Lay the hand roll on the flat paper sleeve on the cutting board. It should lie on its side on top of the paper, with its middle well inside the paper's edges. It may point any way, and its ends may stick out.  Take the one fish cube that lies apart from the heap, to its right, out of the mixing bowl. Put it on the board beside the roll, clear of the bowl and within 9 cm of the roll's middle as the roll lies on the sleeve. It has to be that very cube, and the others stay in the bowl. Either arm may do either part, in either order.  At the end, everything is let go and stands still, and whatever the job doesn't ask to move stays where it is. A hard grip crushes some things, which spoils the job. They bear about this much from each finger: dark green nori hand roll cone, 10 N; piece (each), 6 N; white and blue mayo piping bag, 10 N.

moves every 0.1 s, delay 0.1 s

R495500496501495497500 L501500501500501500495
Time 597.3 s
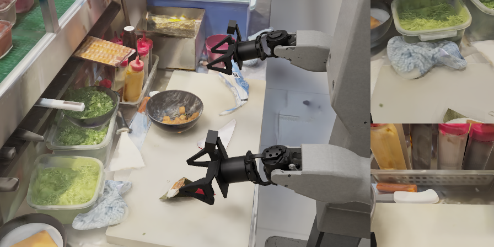C540 R522683548408534519519498598089e678677512 L502687425409536520522503598089e659675398

R490501489501490494500 L500499500500501500495
R486500486503484491500 L501500501
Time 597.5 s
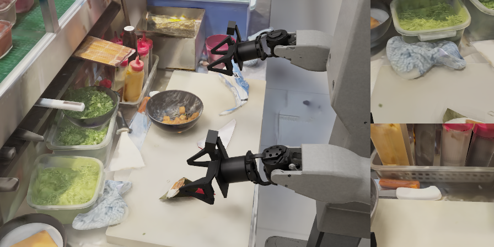C540 R522684546409539513513497599089e677677516 L502687425409536520523502597085e659675398

R482497484505480490500 L502500502500500499500
R482497484506477489488 L504501504499500497500
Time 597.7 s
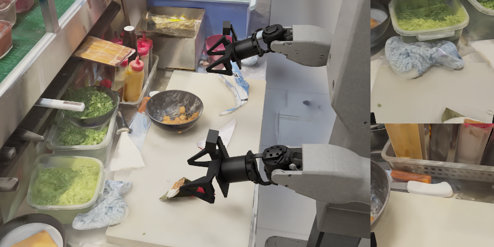C540 R518684542411546499496495600086e672678529 L503687426410538521524502597085e659675398

R483499487507477488488 L504501505499500497500
R484500487508475487486e463490580 L505501505499499496500
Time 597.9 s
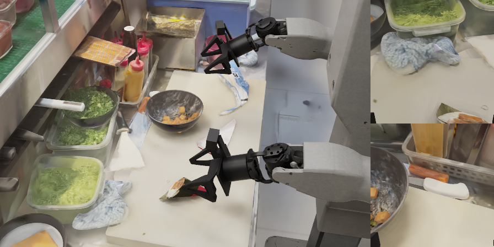C540 R516684539415552489482492598075e668678540 L504688428411540522524502597085e659675398

R484500487509474487493e457484585 L505503504499498495500
R484500488510473486488e451477589 L505503504499498495500
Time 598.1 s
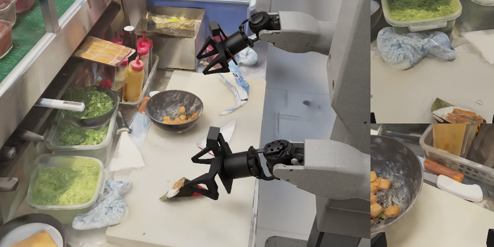C540 R514684537419556482472491596070e664676549 L505688429412543521524501597085e660675398

R484501489512471485492e443469592 L505504505499498495500e500500502
R484501490513470484488e435462592 L505504504499497495500e500500501
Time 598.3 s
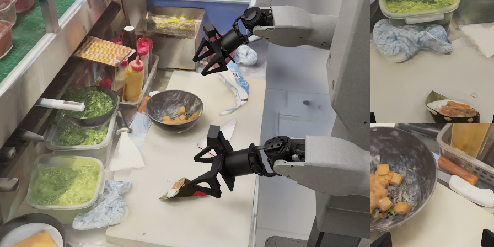C540 R512684534426562474459490591061e658674560 L507689430414547520523501597085e660675399

R483501492515469483492e427454590 L505504505499498495500
R483501494517468483488e421448585 L504505504499498496500
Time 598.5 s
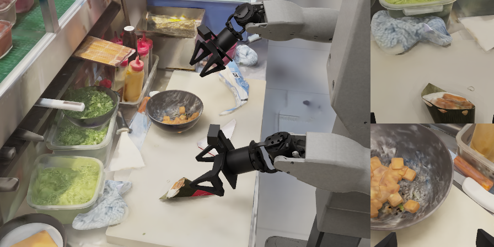C540 R510685531434568467447489584054e650670570 L508691432416550519522500598085e660675400

R483501495518467482492e415443579 L504506504499498496500
R482501497521467481488e408439571 L504507504499497495500
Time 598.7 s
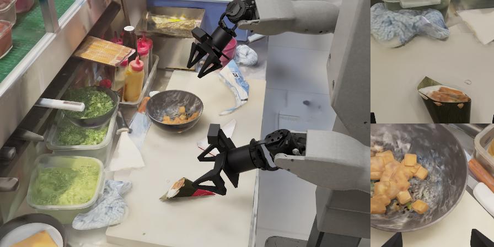C540 R508685529442572462436489576046e643666578 L510692433417553518521500598085e660675401

R482502498523466479492e401436564 L504507504499498495500
R481502498525465477482e394432556 L504507504499498496500e497501499
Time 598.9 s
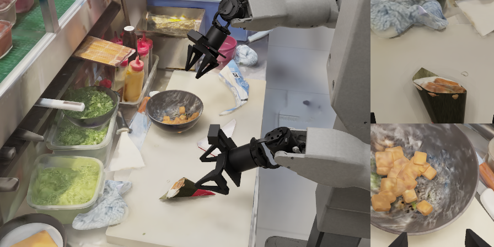C540 R507685526451578460427489567034e634661584 L512694434420557516519499598085e661675403

R480502499528463476486e386429548 L504507504499498496500e497501496
R478502500531462473493e377426539 L503508504499499496500
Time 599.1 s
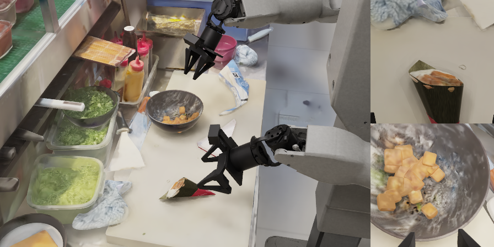C540 R506686523458581459421490560023e627658587 L513696436422560516519499598085e661675402

R476502502534460471500e369423530 L502508502499498497500
R474502503538459468500e361420520 L502507502499498498500
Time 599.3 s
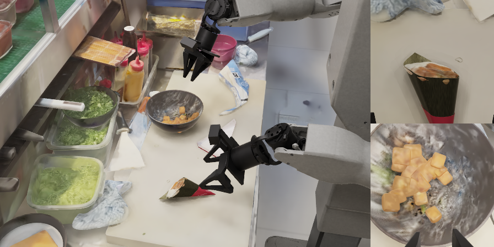C540 R505686521464584459417490554023e622656589 L514697436422561515518500598085e661675402

R472502503541457466500e353416510 L502507504499498498500
R469501504544456464500e345410499 L501507502499498498500e497501497
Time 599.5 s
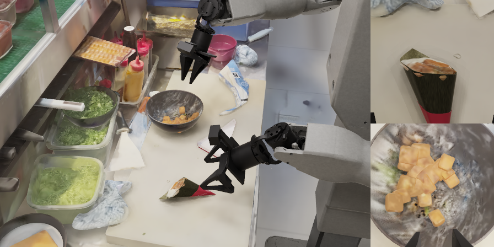C540 R504687519471587460412492547023e615654590 L514698437423562515518499598085e661674403

R466500504547455461500e337404488 L501506501499498498500e497501494
R462499503549454459500e330398476 L501505501
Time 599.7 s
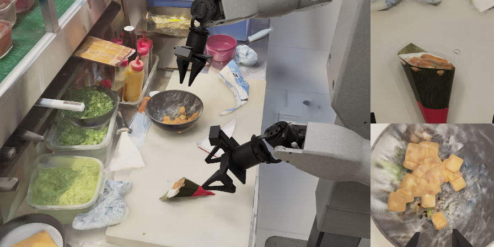C540 R502689516481591463407496537023e606651590 L516700438424564514517499599085e661674403

R459497503552454458500e325393463 L499503498
R458495507551457459500e331391458 L499503499
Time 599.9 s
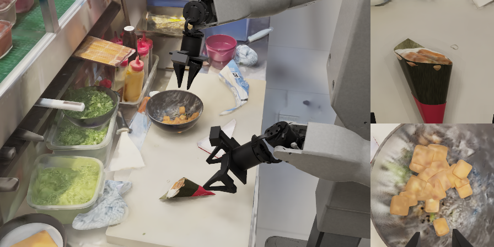C540 R501690513488593464405499531023e600649589 L516700438425564513517499599085e661674402

R457493511551459461500e337390455 L499502499
R458490518549463465500e353395457 L498501498e496501494
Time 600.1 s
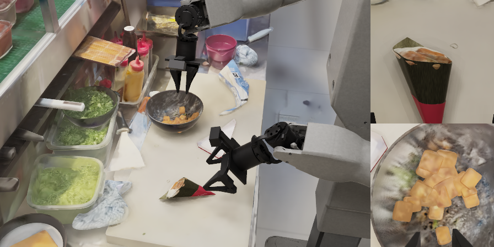C540 R500692510496594467403504522023e593646588 L516701439425564513517499599085e661674402

R460486523546468470500e368401461 L498500498e496502494
R462483528543472474500e384408465 L497500498
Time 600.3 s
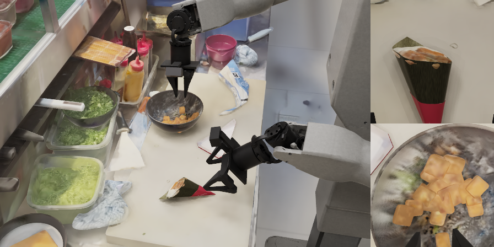C540 R499693508507596474401511513023e583641585 L516701439425564513517499599085e661674401

R465481532540477478500e399415469 L497500497
R467479533536481482500e414424473 L497500497
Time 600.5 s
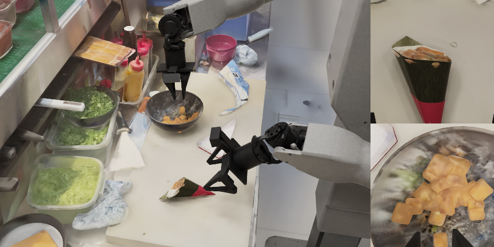C540 R498694508515597483402516507023e576637584 L516701439425564513517499599085e661674400

R470479533531485485500e429433477 L498500498
R473479530526489489500e443443481 L498499499
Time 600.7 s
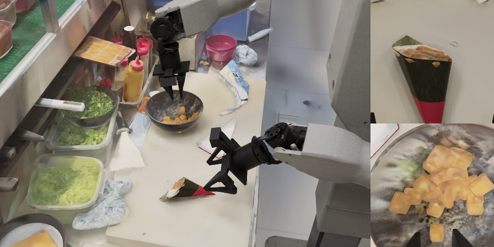C540 R496693510521597493402522503023e569631582 L516701438425564513516500599085e661674401

R476480525521492493500e457455485
R480483519515495496500e470467489
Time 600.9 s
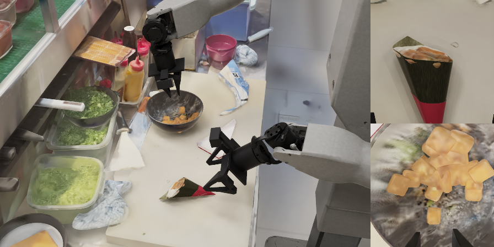C540 R494692513526597502403526501023e564627580 L516701438424564513516500599085e660675401

R485487510509497499500e482480493
R492493502503499501500
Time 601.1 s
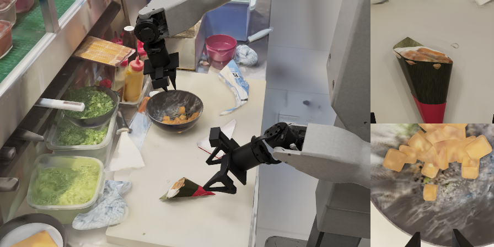C540 R490688516526596509404526501023e560622579 L516701438424564513516500599085e660675401

hold
R503504501
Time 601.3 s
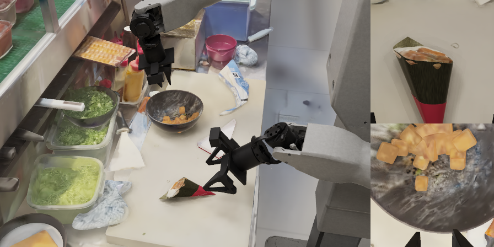C540 R489686516525596509403525501023e559621578 L516701438424564513516500599085e660675401

R503504501
R502504501
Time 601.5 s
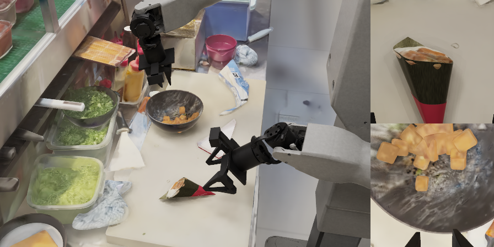C540 R490687516526596509403526500023e559621578 L516701438424564513516500599085e660675401

R501503501
hold
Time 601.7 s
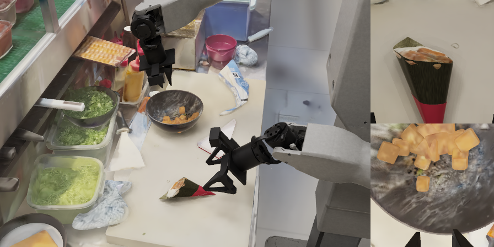C540 R490687516526596509403526500023e559621578 L516701438424564513516500599085e660675401

hold
hold
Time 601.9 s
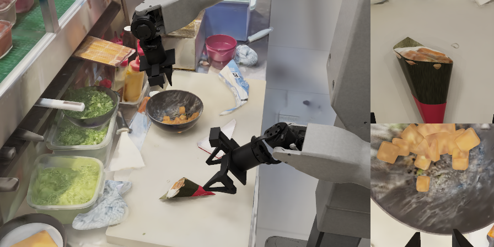C540 R490687516526596510403526500023e559621579 L516701438424564513516500599085e660675401

R507506502502501500500 L496505500500498501500
R514513504503502500500 L492510500500496502500
R520528507504502499500 L483519501500495503500
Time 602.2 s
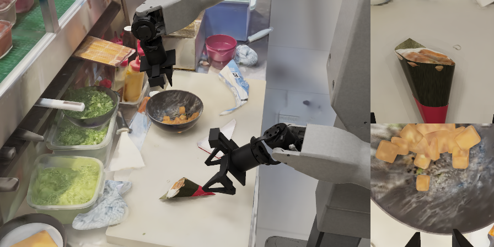C540 R492689517526596511403526502023e560622579 L514703438423563511514500599085e660675402

R521539509505503499500e504500505 L476523502500494504500e482509509
R517538508504502499500e502499503 L477520502500496502500e479509502
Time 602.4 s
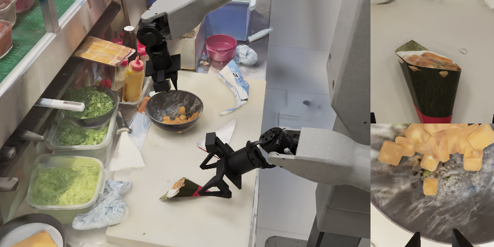C540 R499701518528595515404527505023e562623580 L508709438421561506508501600085e656677404

R510525506 L482513503
R498511502 L486507501
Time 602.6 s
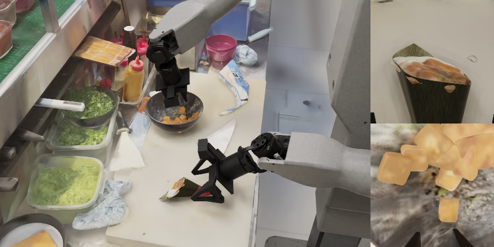C540 R502706519529594516404529505023e562624580 L506711439421561506508501600085e653678405

R497507502 L489507501
R500507501 L493506502
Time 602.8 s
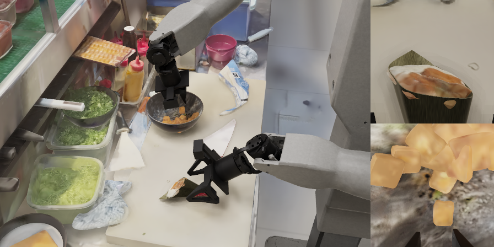C540 R500706520528595516404527506023e562624580 L504712439421560506508501600085e651679405

R501507501 L495505501e492502491
R501505501 L497502501e494501491
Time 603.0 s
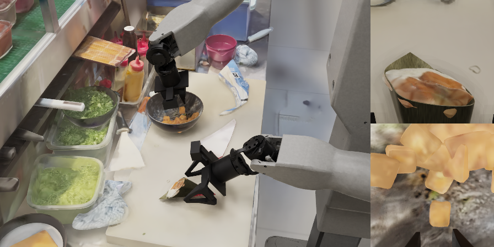C540 R500707520528595516404527506023e563625580 L503713439421561506507500600085e650679404

L498501499
hold
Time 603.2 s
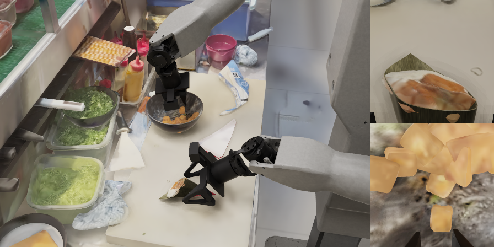C540 R501708520528595516404527506023e563625580 L502713438421560506508501600085e649680402

R498499500
R498499500
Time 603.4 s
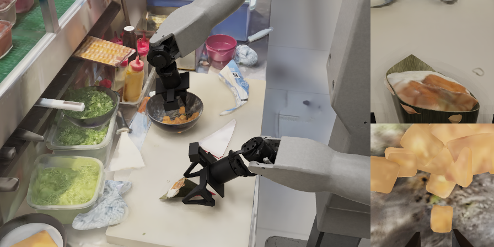C540 R500708520528595516404527506023e563625580 L502713439421561506508501600085e649680402

R498499500
R498499500
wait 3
R500506501 L497502502
R500512501499499499500 L493504503501499500500
R503515502 L492505503
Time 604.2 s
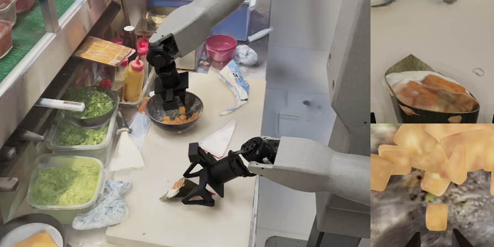C540 R499709521527595516404526505023e563626580 L501714439421561506508500600085e648680403

R506515500 L492504501
R506511499 L494503500500500500487
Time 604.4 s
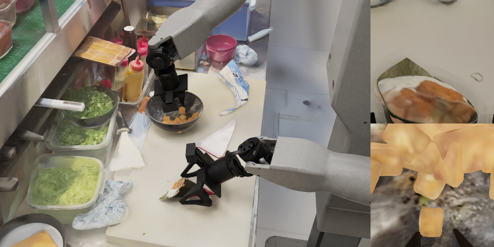C540 R500712521528595515404527505023e564627579 L499715440421560506507500600082e646681404

R504508500 L496503500500500500487e494502492
R503506500 L498501500500500500494e495501491
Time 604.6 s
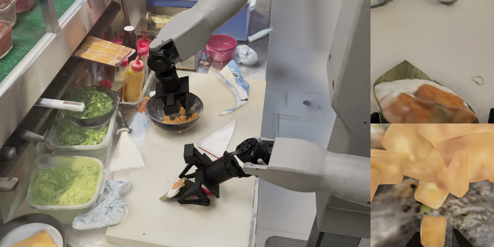C540 R500713521528595515404527505023e564628579 L499715440421561506507499600071e646681404

R503506501 L498501498
R502504500501500500486 L499501498499500500482
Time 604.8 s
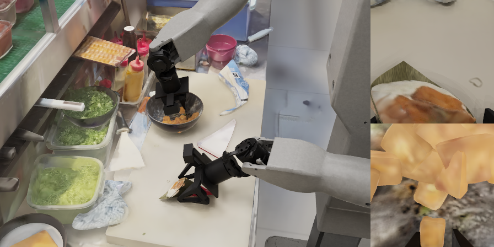C540 R500713521528595515404527505023e564628579 L499716440421560506507500600071e645681403

R502503500501500500486 L500500499500500500482
R503503500500499500493 L500500499500500500490
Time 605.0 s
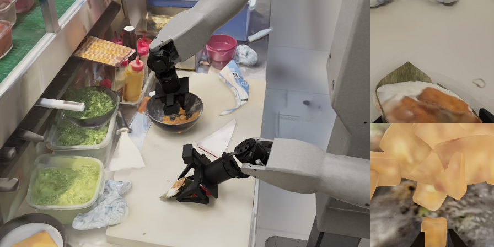C540 R500713521527595515404527505011e564628579 L498716440421560506507500600056e645681402

R503503500
R502502500
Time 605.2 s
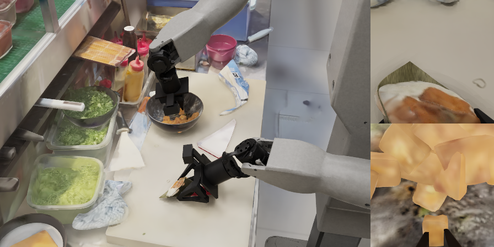C540 R500713521527595515404527505011e564628579 L498716440421560506507500600056e645681402

R502502499
R501498499
R499494499
R496484497
R493474496
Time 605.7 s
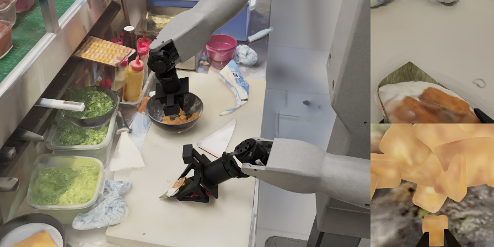C540 R501713521529595516404528504011e564628579 L498716440421560506507500600056e645681402

R489464494
R482455493
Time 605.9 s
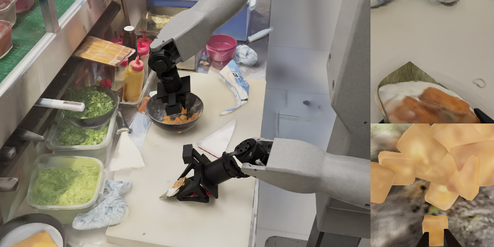C540 R501709520530594516405529504011e563625579 L498716440421560506507500600056e645681402

R482459494
R486468495e487476500
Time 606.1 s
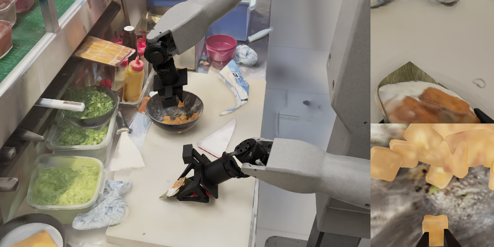C540 R497701520528595516404528505011e560622580 L498716440421560506507500600056e645681402

R493483497e491483500
R496491499 Le498500495
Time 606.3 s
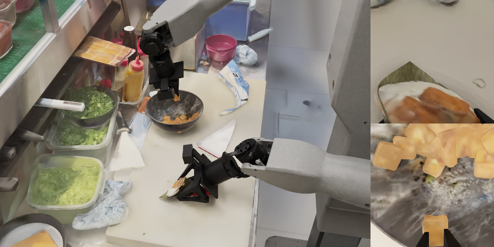C540 R497697519529594516404528505011e559618580 L498716440421560506507500600056e645681402

R495494499 Le498500495
R498496499
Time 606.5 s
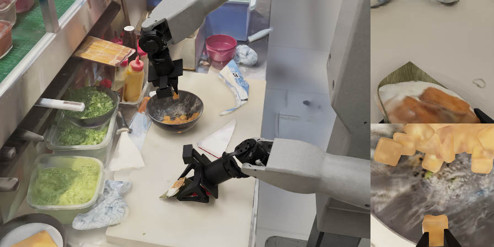C540 R496696519528595515404528505011e558617580 L499716440420560506507500600056e644681401

R498496499
R499497499
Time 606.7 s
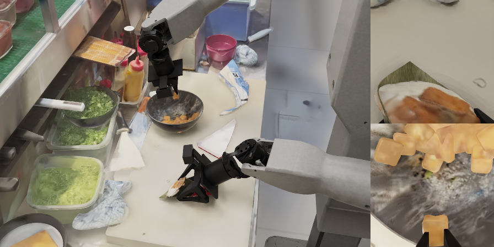C540 R496696519528595515404528505011e558617580 L499716440420560506507500600056e644681401

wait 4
L500494500
L500488500
L501480504500505500500
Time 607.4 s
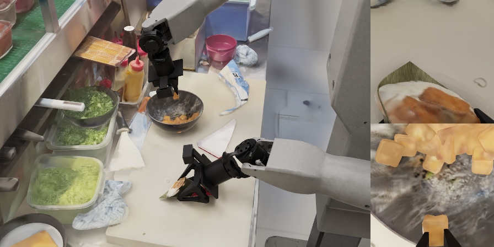C540 R496696519528595515404528505011e558617580 L499715439421562505507501600056e644681401

L501474507501511501500
L504477513500519501500
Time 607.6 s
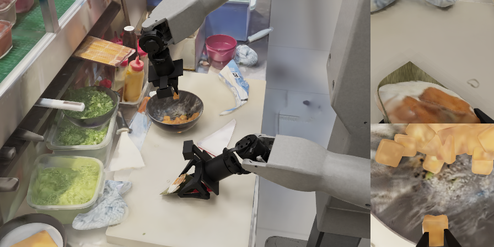C540 R496696518528595515404528505011e558617580 L500710442422561512514499599056e644681397

L507483516499523501500
L510489521499524501500
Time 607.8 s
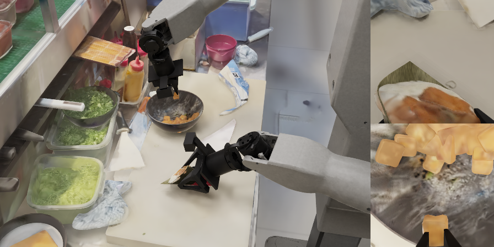C540 R496696518528595515404528505011e558617580 L501707445425561523529499596056e641680388

L513492526499524501500e477490444
L515495531499522501500e475490454
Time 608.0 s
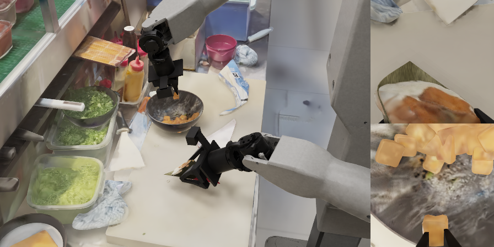C540 R496696518528595515404528505011e558617580 L505706451430562535544499590056e637678378

L516496535500522501500
L516497539500519502500
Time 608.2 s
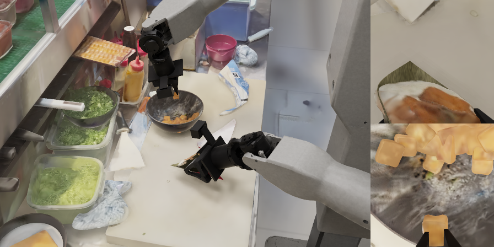C540 R496696518528595515404528505011e558617580 L510706460438562548560499580056e631676370

L516498539500516502500
L518500544500514501500
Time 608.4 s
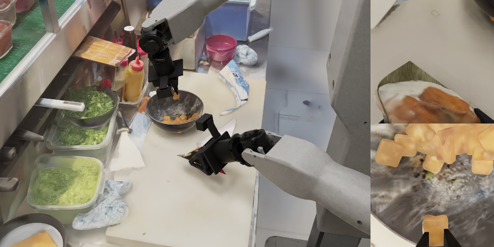C540 R496696518528595515404528505011e558617580 L514707468443561555569499573056e628676368

L519501545501512501500
L512500534500506501500
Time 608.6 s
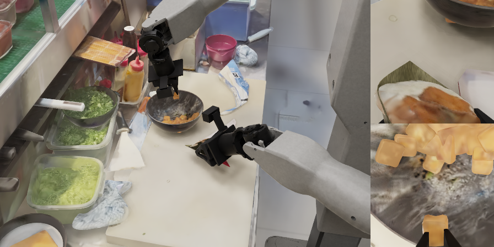C540 R496696518528595515404528505011e558617580 L519708477447562558574500567056e625677369

L508499525
L503498513
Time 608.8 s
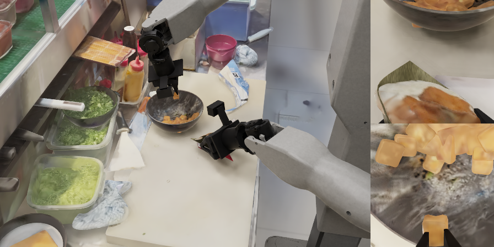C540 R496696518528595515404528505011e558617580 L520708481448562559575499567056e625678372

L500498505
L499498500
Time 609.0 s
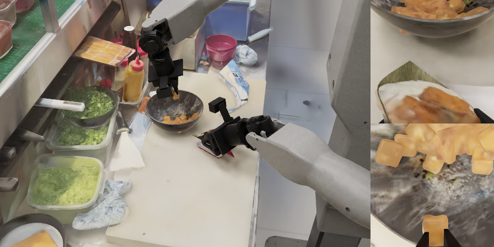C540 R496696518528595515404528505011e558617580 L521708482448561559574499567056e626678373

L498499499
L499499499
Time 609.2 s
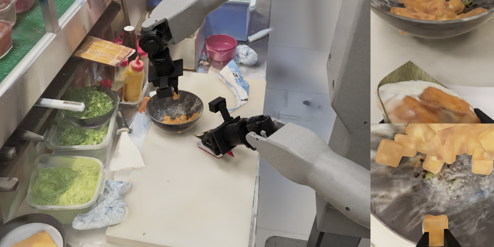C540 R496696518528595515404528505011e558617580 L521708482448561559574499567055e626678373

hold
hold
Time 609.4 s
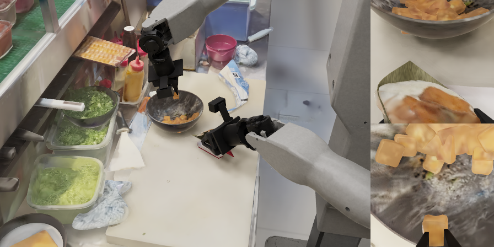C540 R496696518528595515404528505011e558617580 L520708482447561559574499567055e626678373

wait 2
L503500507
L505500513
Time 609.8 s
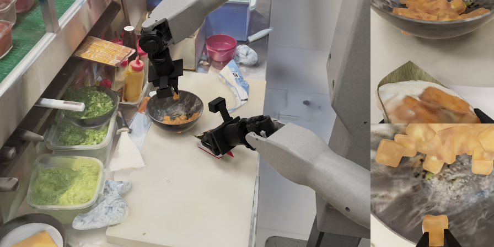C540 R496696518528595515404528505011e558617580 L520708482447561559574500567055e626678373

L509505522
L514509530
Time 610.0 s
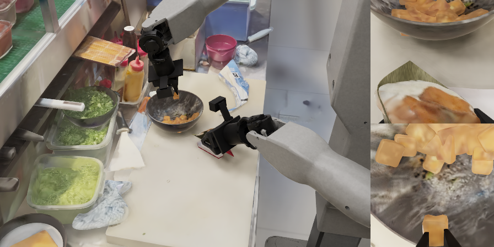C540 R496696518528595515404528505011e558617580 L522708485447561559574501567055e626679375

L511515523
Re497494499 L506518513
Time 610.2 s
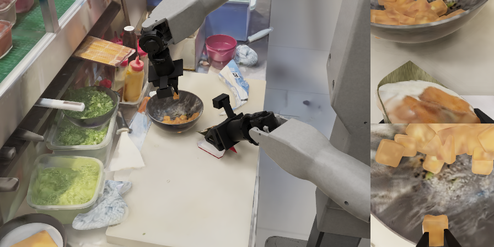C540 R496696518528595515404528505011e558617580 L525711491448561560575499566055e627680378

Re497494499 L500515504
R498498500 L499511500
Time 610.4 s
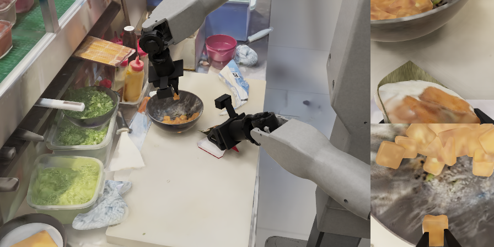C540 R497697519528595515404528505011e558616580 L525715492447561559574499567055e627680380

R498499499 L500505501500500500523
L500502501500500500523
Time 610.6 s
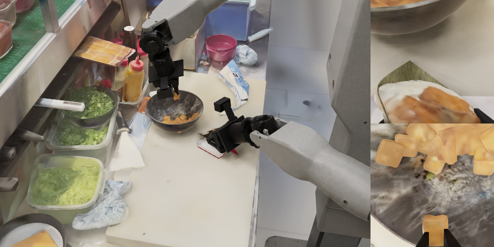C540 R496697518528595515404528504011e558616580 L525715492447560559574500567070e627681380

L501502500500500500514
L502502500
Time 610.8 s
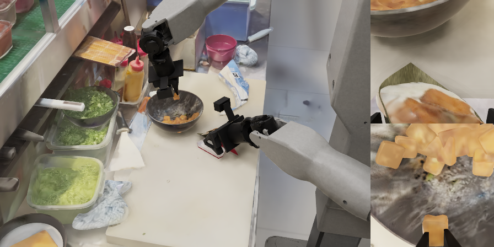C540 R496696518528595515404528504011e558616580 L524714492447560560574500567077e627681380

L502503500
L501502500
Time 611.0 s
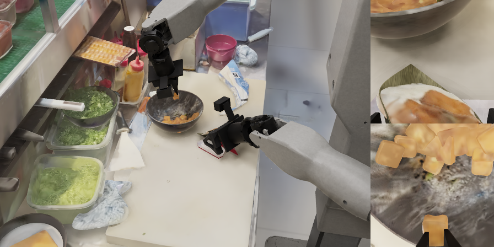C540 R496696518528595515404528504011e558616580 L524714492447560560574500567077e627681380

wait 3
L506496495
L510490490
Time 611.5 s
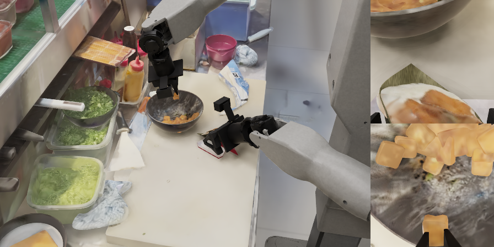C540 R496696518528595515404528504011e558616580 L525714492446560559574500567077e628680379

R507500497 L520480477
R514500494499499501500 L526474464e520482461
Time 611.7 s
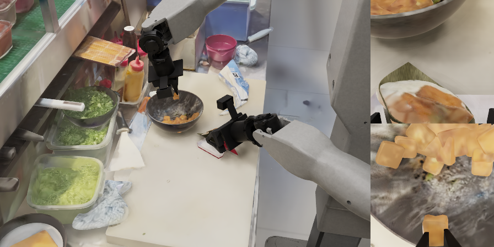C540 R496696518528595515404527505011e558616580 L528710489446559560574500567077e631678375

R528500487498496502500 L521478450e519475449
R538501484497495503500 L514486442
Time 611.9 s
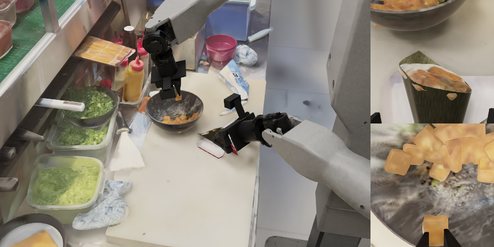C540 R500695514525596515403525502011e559616582 L532704480446559560574499567077e634674367

R543501482496494503500 L502495435
R546504481496494503500 L499499437
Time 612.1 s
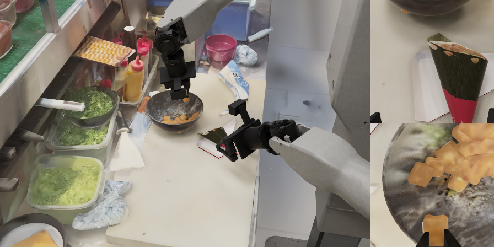C540 R508695510522597513403522497011e562617585 L531702467446560559574500568077e636669357

R544504481495493504500 L498501443
R543504481495492504500 L497502448
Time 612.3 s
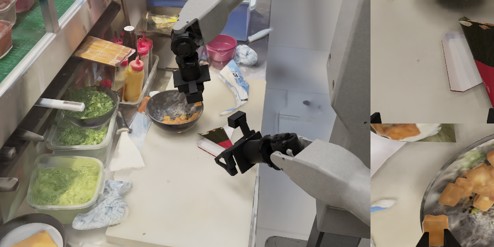C540 R516695506518598511402519492011e566618587 L529702454446560559574501568077e637662348

R542506483495492504500 L500503463
R540506483494491505500e525521510 L501503476
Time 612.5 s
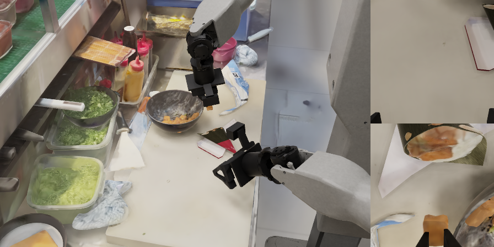C540 R525696501512599508402513484011e570622589 L527702444445560558574501567077e638657341

R538509484493490506500e529526509 L504502491
R539513485493490505500 L503501498
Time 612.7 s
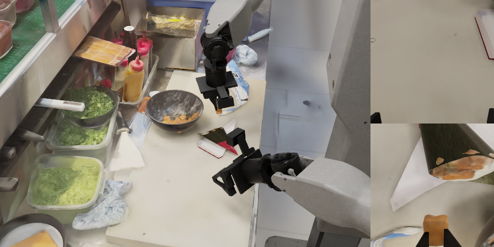C540 R529696498507600505403508478011e574625591 L528703443446560559574501567077e638656340

R535519488494490504500
R529522489494490505500e532527505
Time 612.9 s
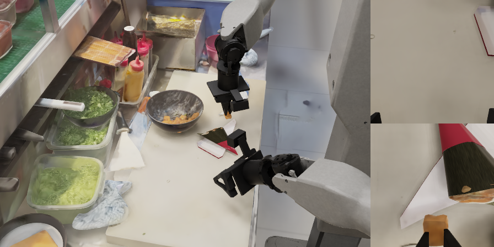C540 R536700495504600501404504471011e578629592 L528703443446561559574501567077e638655339

R519528493495493504500e531531500
R518536495496496502500e530532497
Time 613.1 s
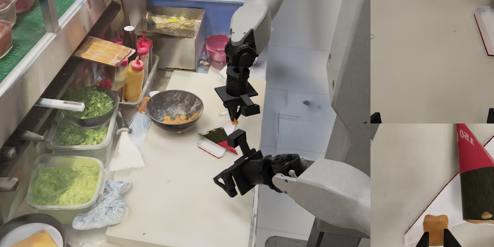C540 R539704493499600498406499466011e583633592 L528703443446560559574500567077e638655339

R515536497
R510531500
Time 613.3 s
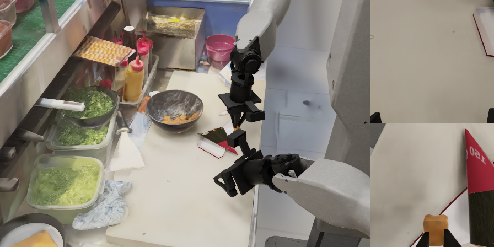C540 R543711492499600496407498464011e588638592 L528703443447560559574500567077e638655339

R503520501
R498511500e510514494
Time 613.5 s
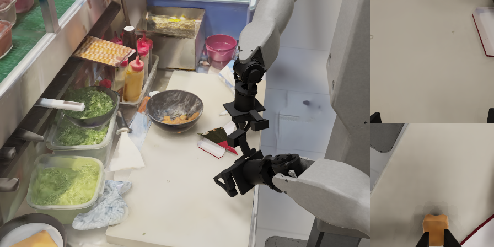C540 R544716493501600496407499465011e590641591 L529703443447560559574500567077e638655339

R498504499e509512495
R501504499
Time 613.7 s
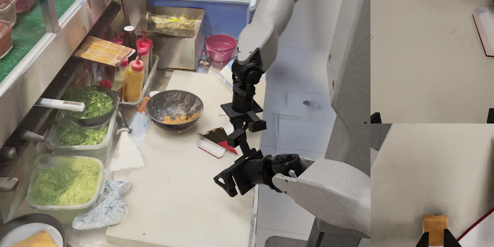C540 R540715493497600496406495465011e591642590 L528703443447560559574500567077e638655339

R508505500
R504503500
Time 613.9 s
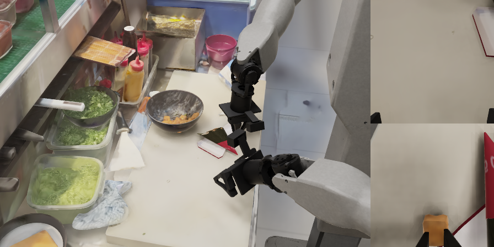C540 R542716493498600496407497465011e591643590 L528703443447560559574500567077e638655339

R502501500
hold
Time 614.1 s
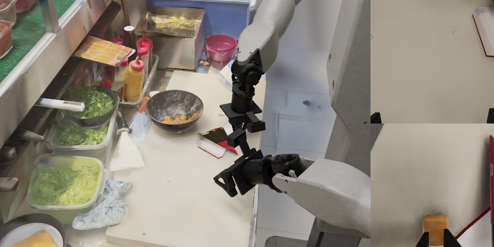C540 R542716493498600496407497465011e592643590 L528703443447560559574500567077e638655339

hold
hold
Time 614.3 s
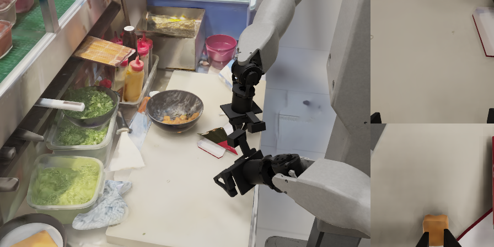C540 R542716493499600496407497464011e592643590 L528703443447560559574500567077e638655339

hold
R500500501500500500513
R500500500500500500513
R500500500500500500509
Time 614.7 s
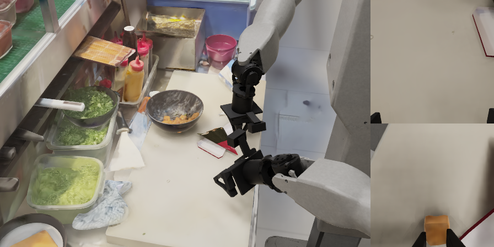C540 R542716493499600496407497464022e592643590 L528703443447560559574500567077e638655339

hold
hold
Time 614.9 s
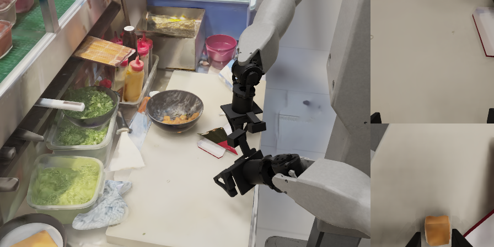C540 R542716493499600496407497464023e592643590 L528703443447560559574500567077e638655339

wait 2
R500495501
R500490501
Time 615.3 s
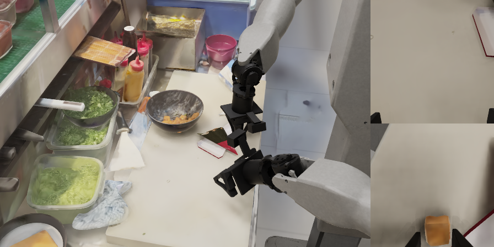C540 R543716493500600496407498464023e592643590 L528703443447560559574500567077e638655339

R499479501
R499469501
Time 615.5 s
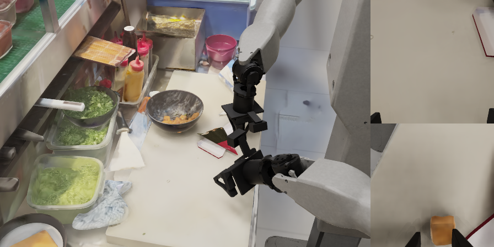C540 R545714493501600496407500464023e591642591 L528703443447560559574500567077e638655339

R496458501e497491505
R494454502e496490506
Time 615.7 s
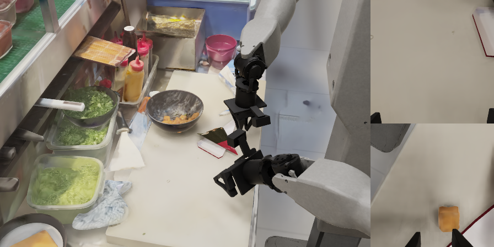C540 R544706493501600496407500464023e591641592 L528703443447560559574500567077e638655339

R497466501
R501479502
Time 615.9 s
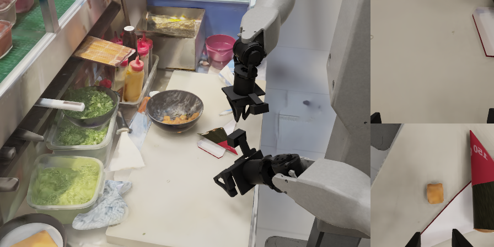C540 R543698493500600496407498464023e590638593 L528703443447560559574500567077e638655339

R499489501
R498495501
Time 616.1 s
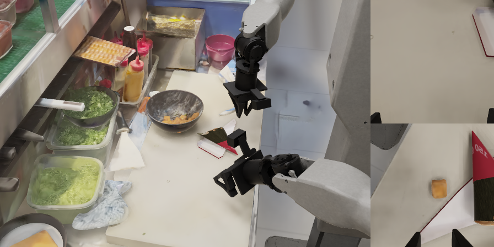C540 R543697493500600496407498464023e590638593 L528703443447560559574500567077e638655339

R499498500
hold
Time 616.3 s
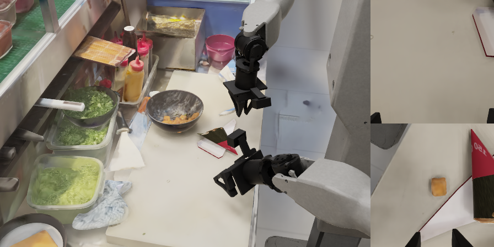C540 R543696493500600496407498464023e590638593 L528703443447560559574500567077e638655339

hold
hold
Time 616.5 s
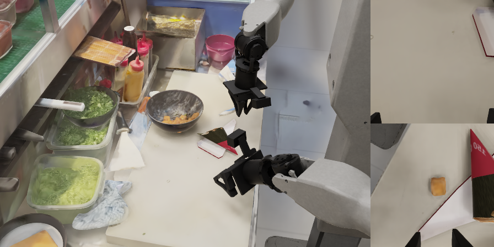C540 R543696493500600496407498464023e590637593 L528703443447560559574500567077e638655339

hold
hold
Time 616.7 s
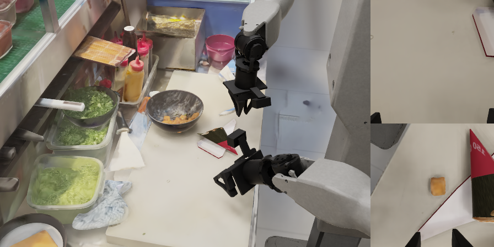C540 R543696493500600496407498464023e590637593 L528703443447560559574500567077e638655339

hold
hold
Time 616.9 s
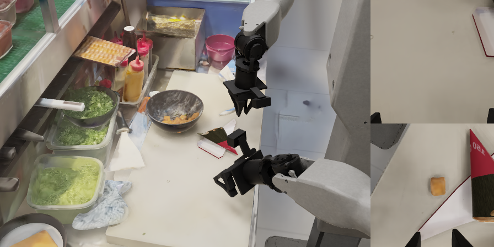C540 R543696493500600496407498464023e589637593 L528703443447560559574500567077e638655339

hold
hold
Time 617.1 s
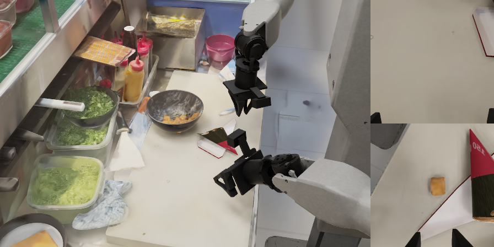C540 R543696493500600496407498464023e589637593 L528703443447560559574500567077e638655339

hold
hold
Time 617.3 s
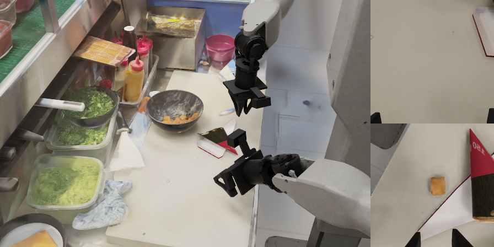C540 R543696493500600496407498464023e589637593 L528703443447560559574500567077e638655339

done
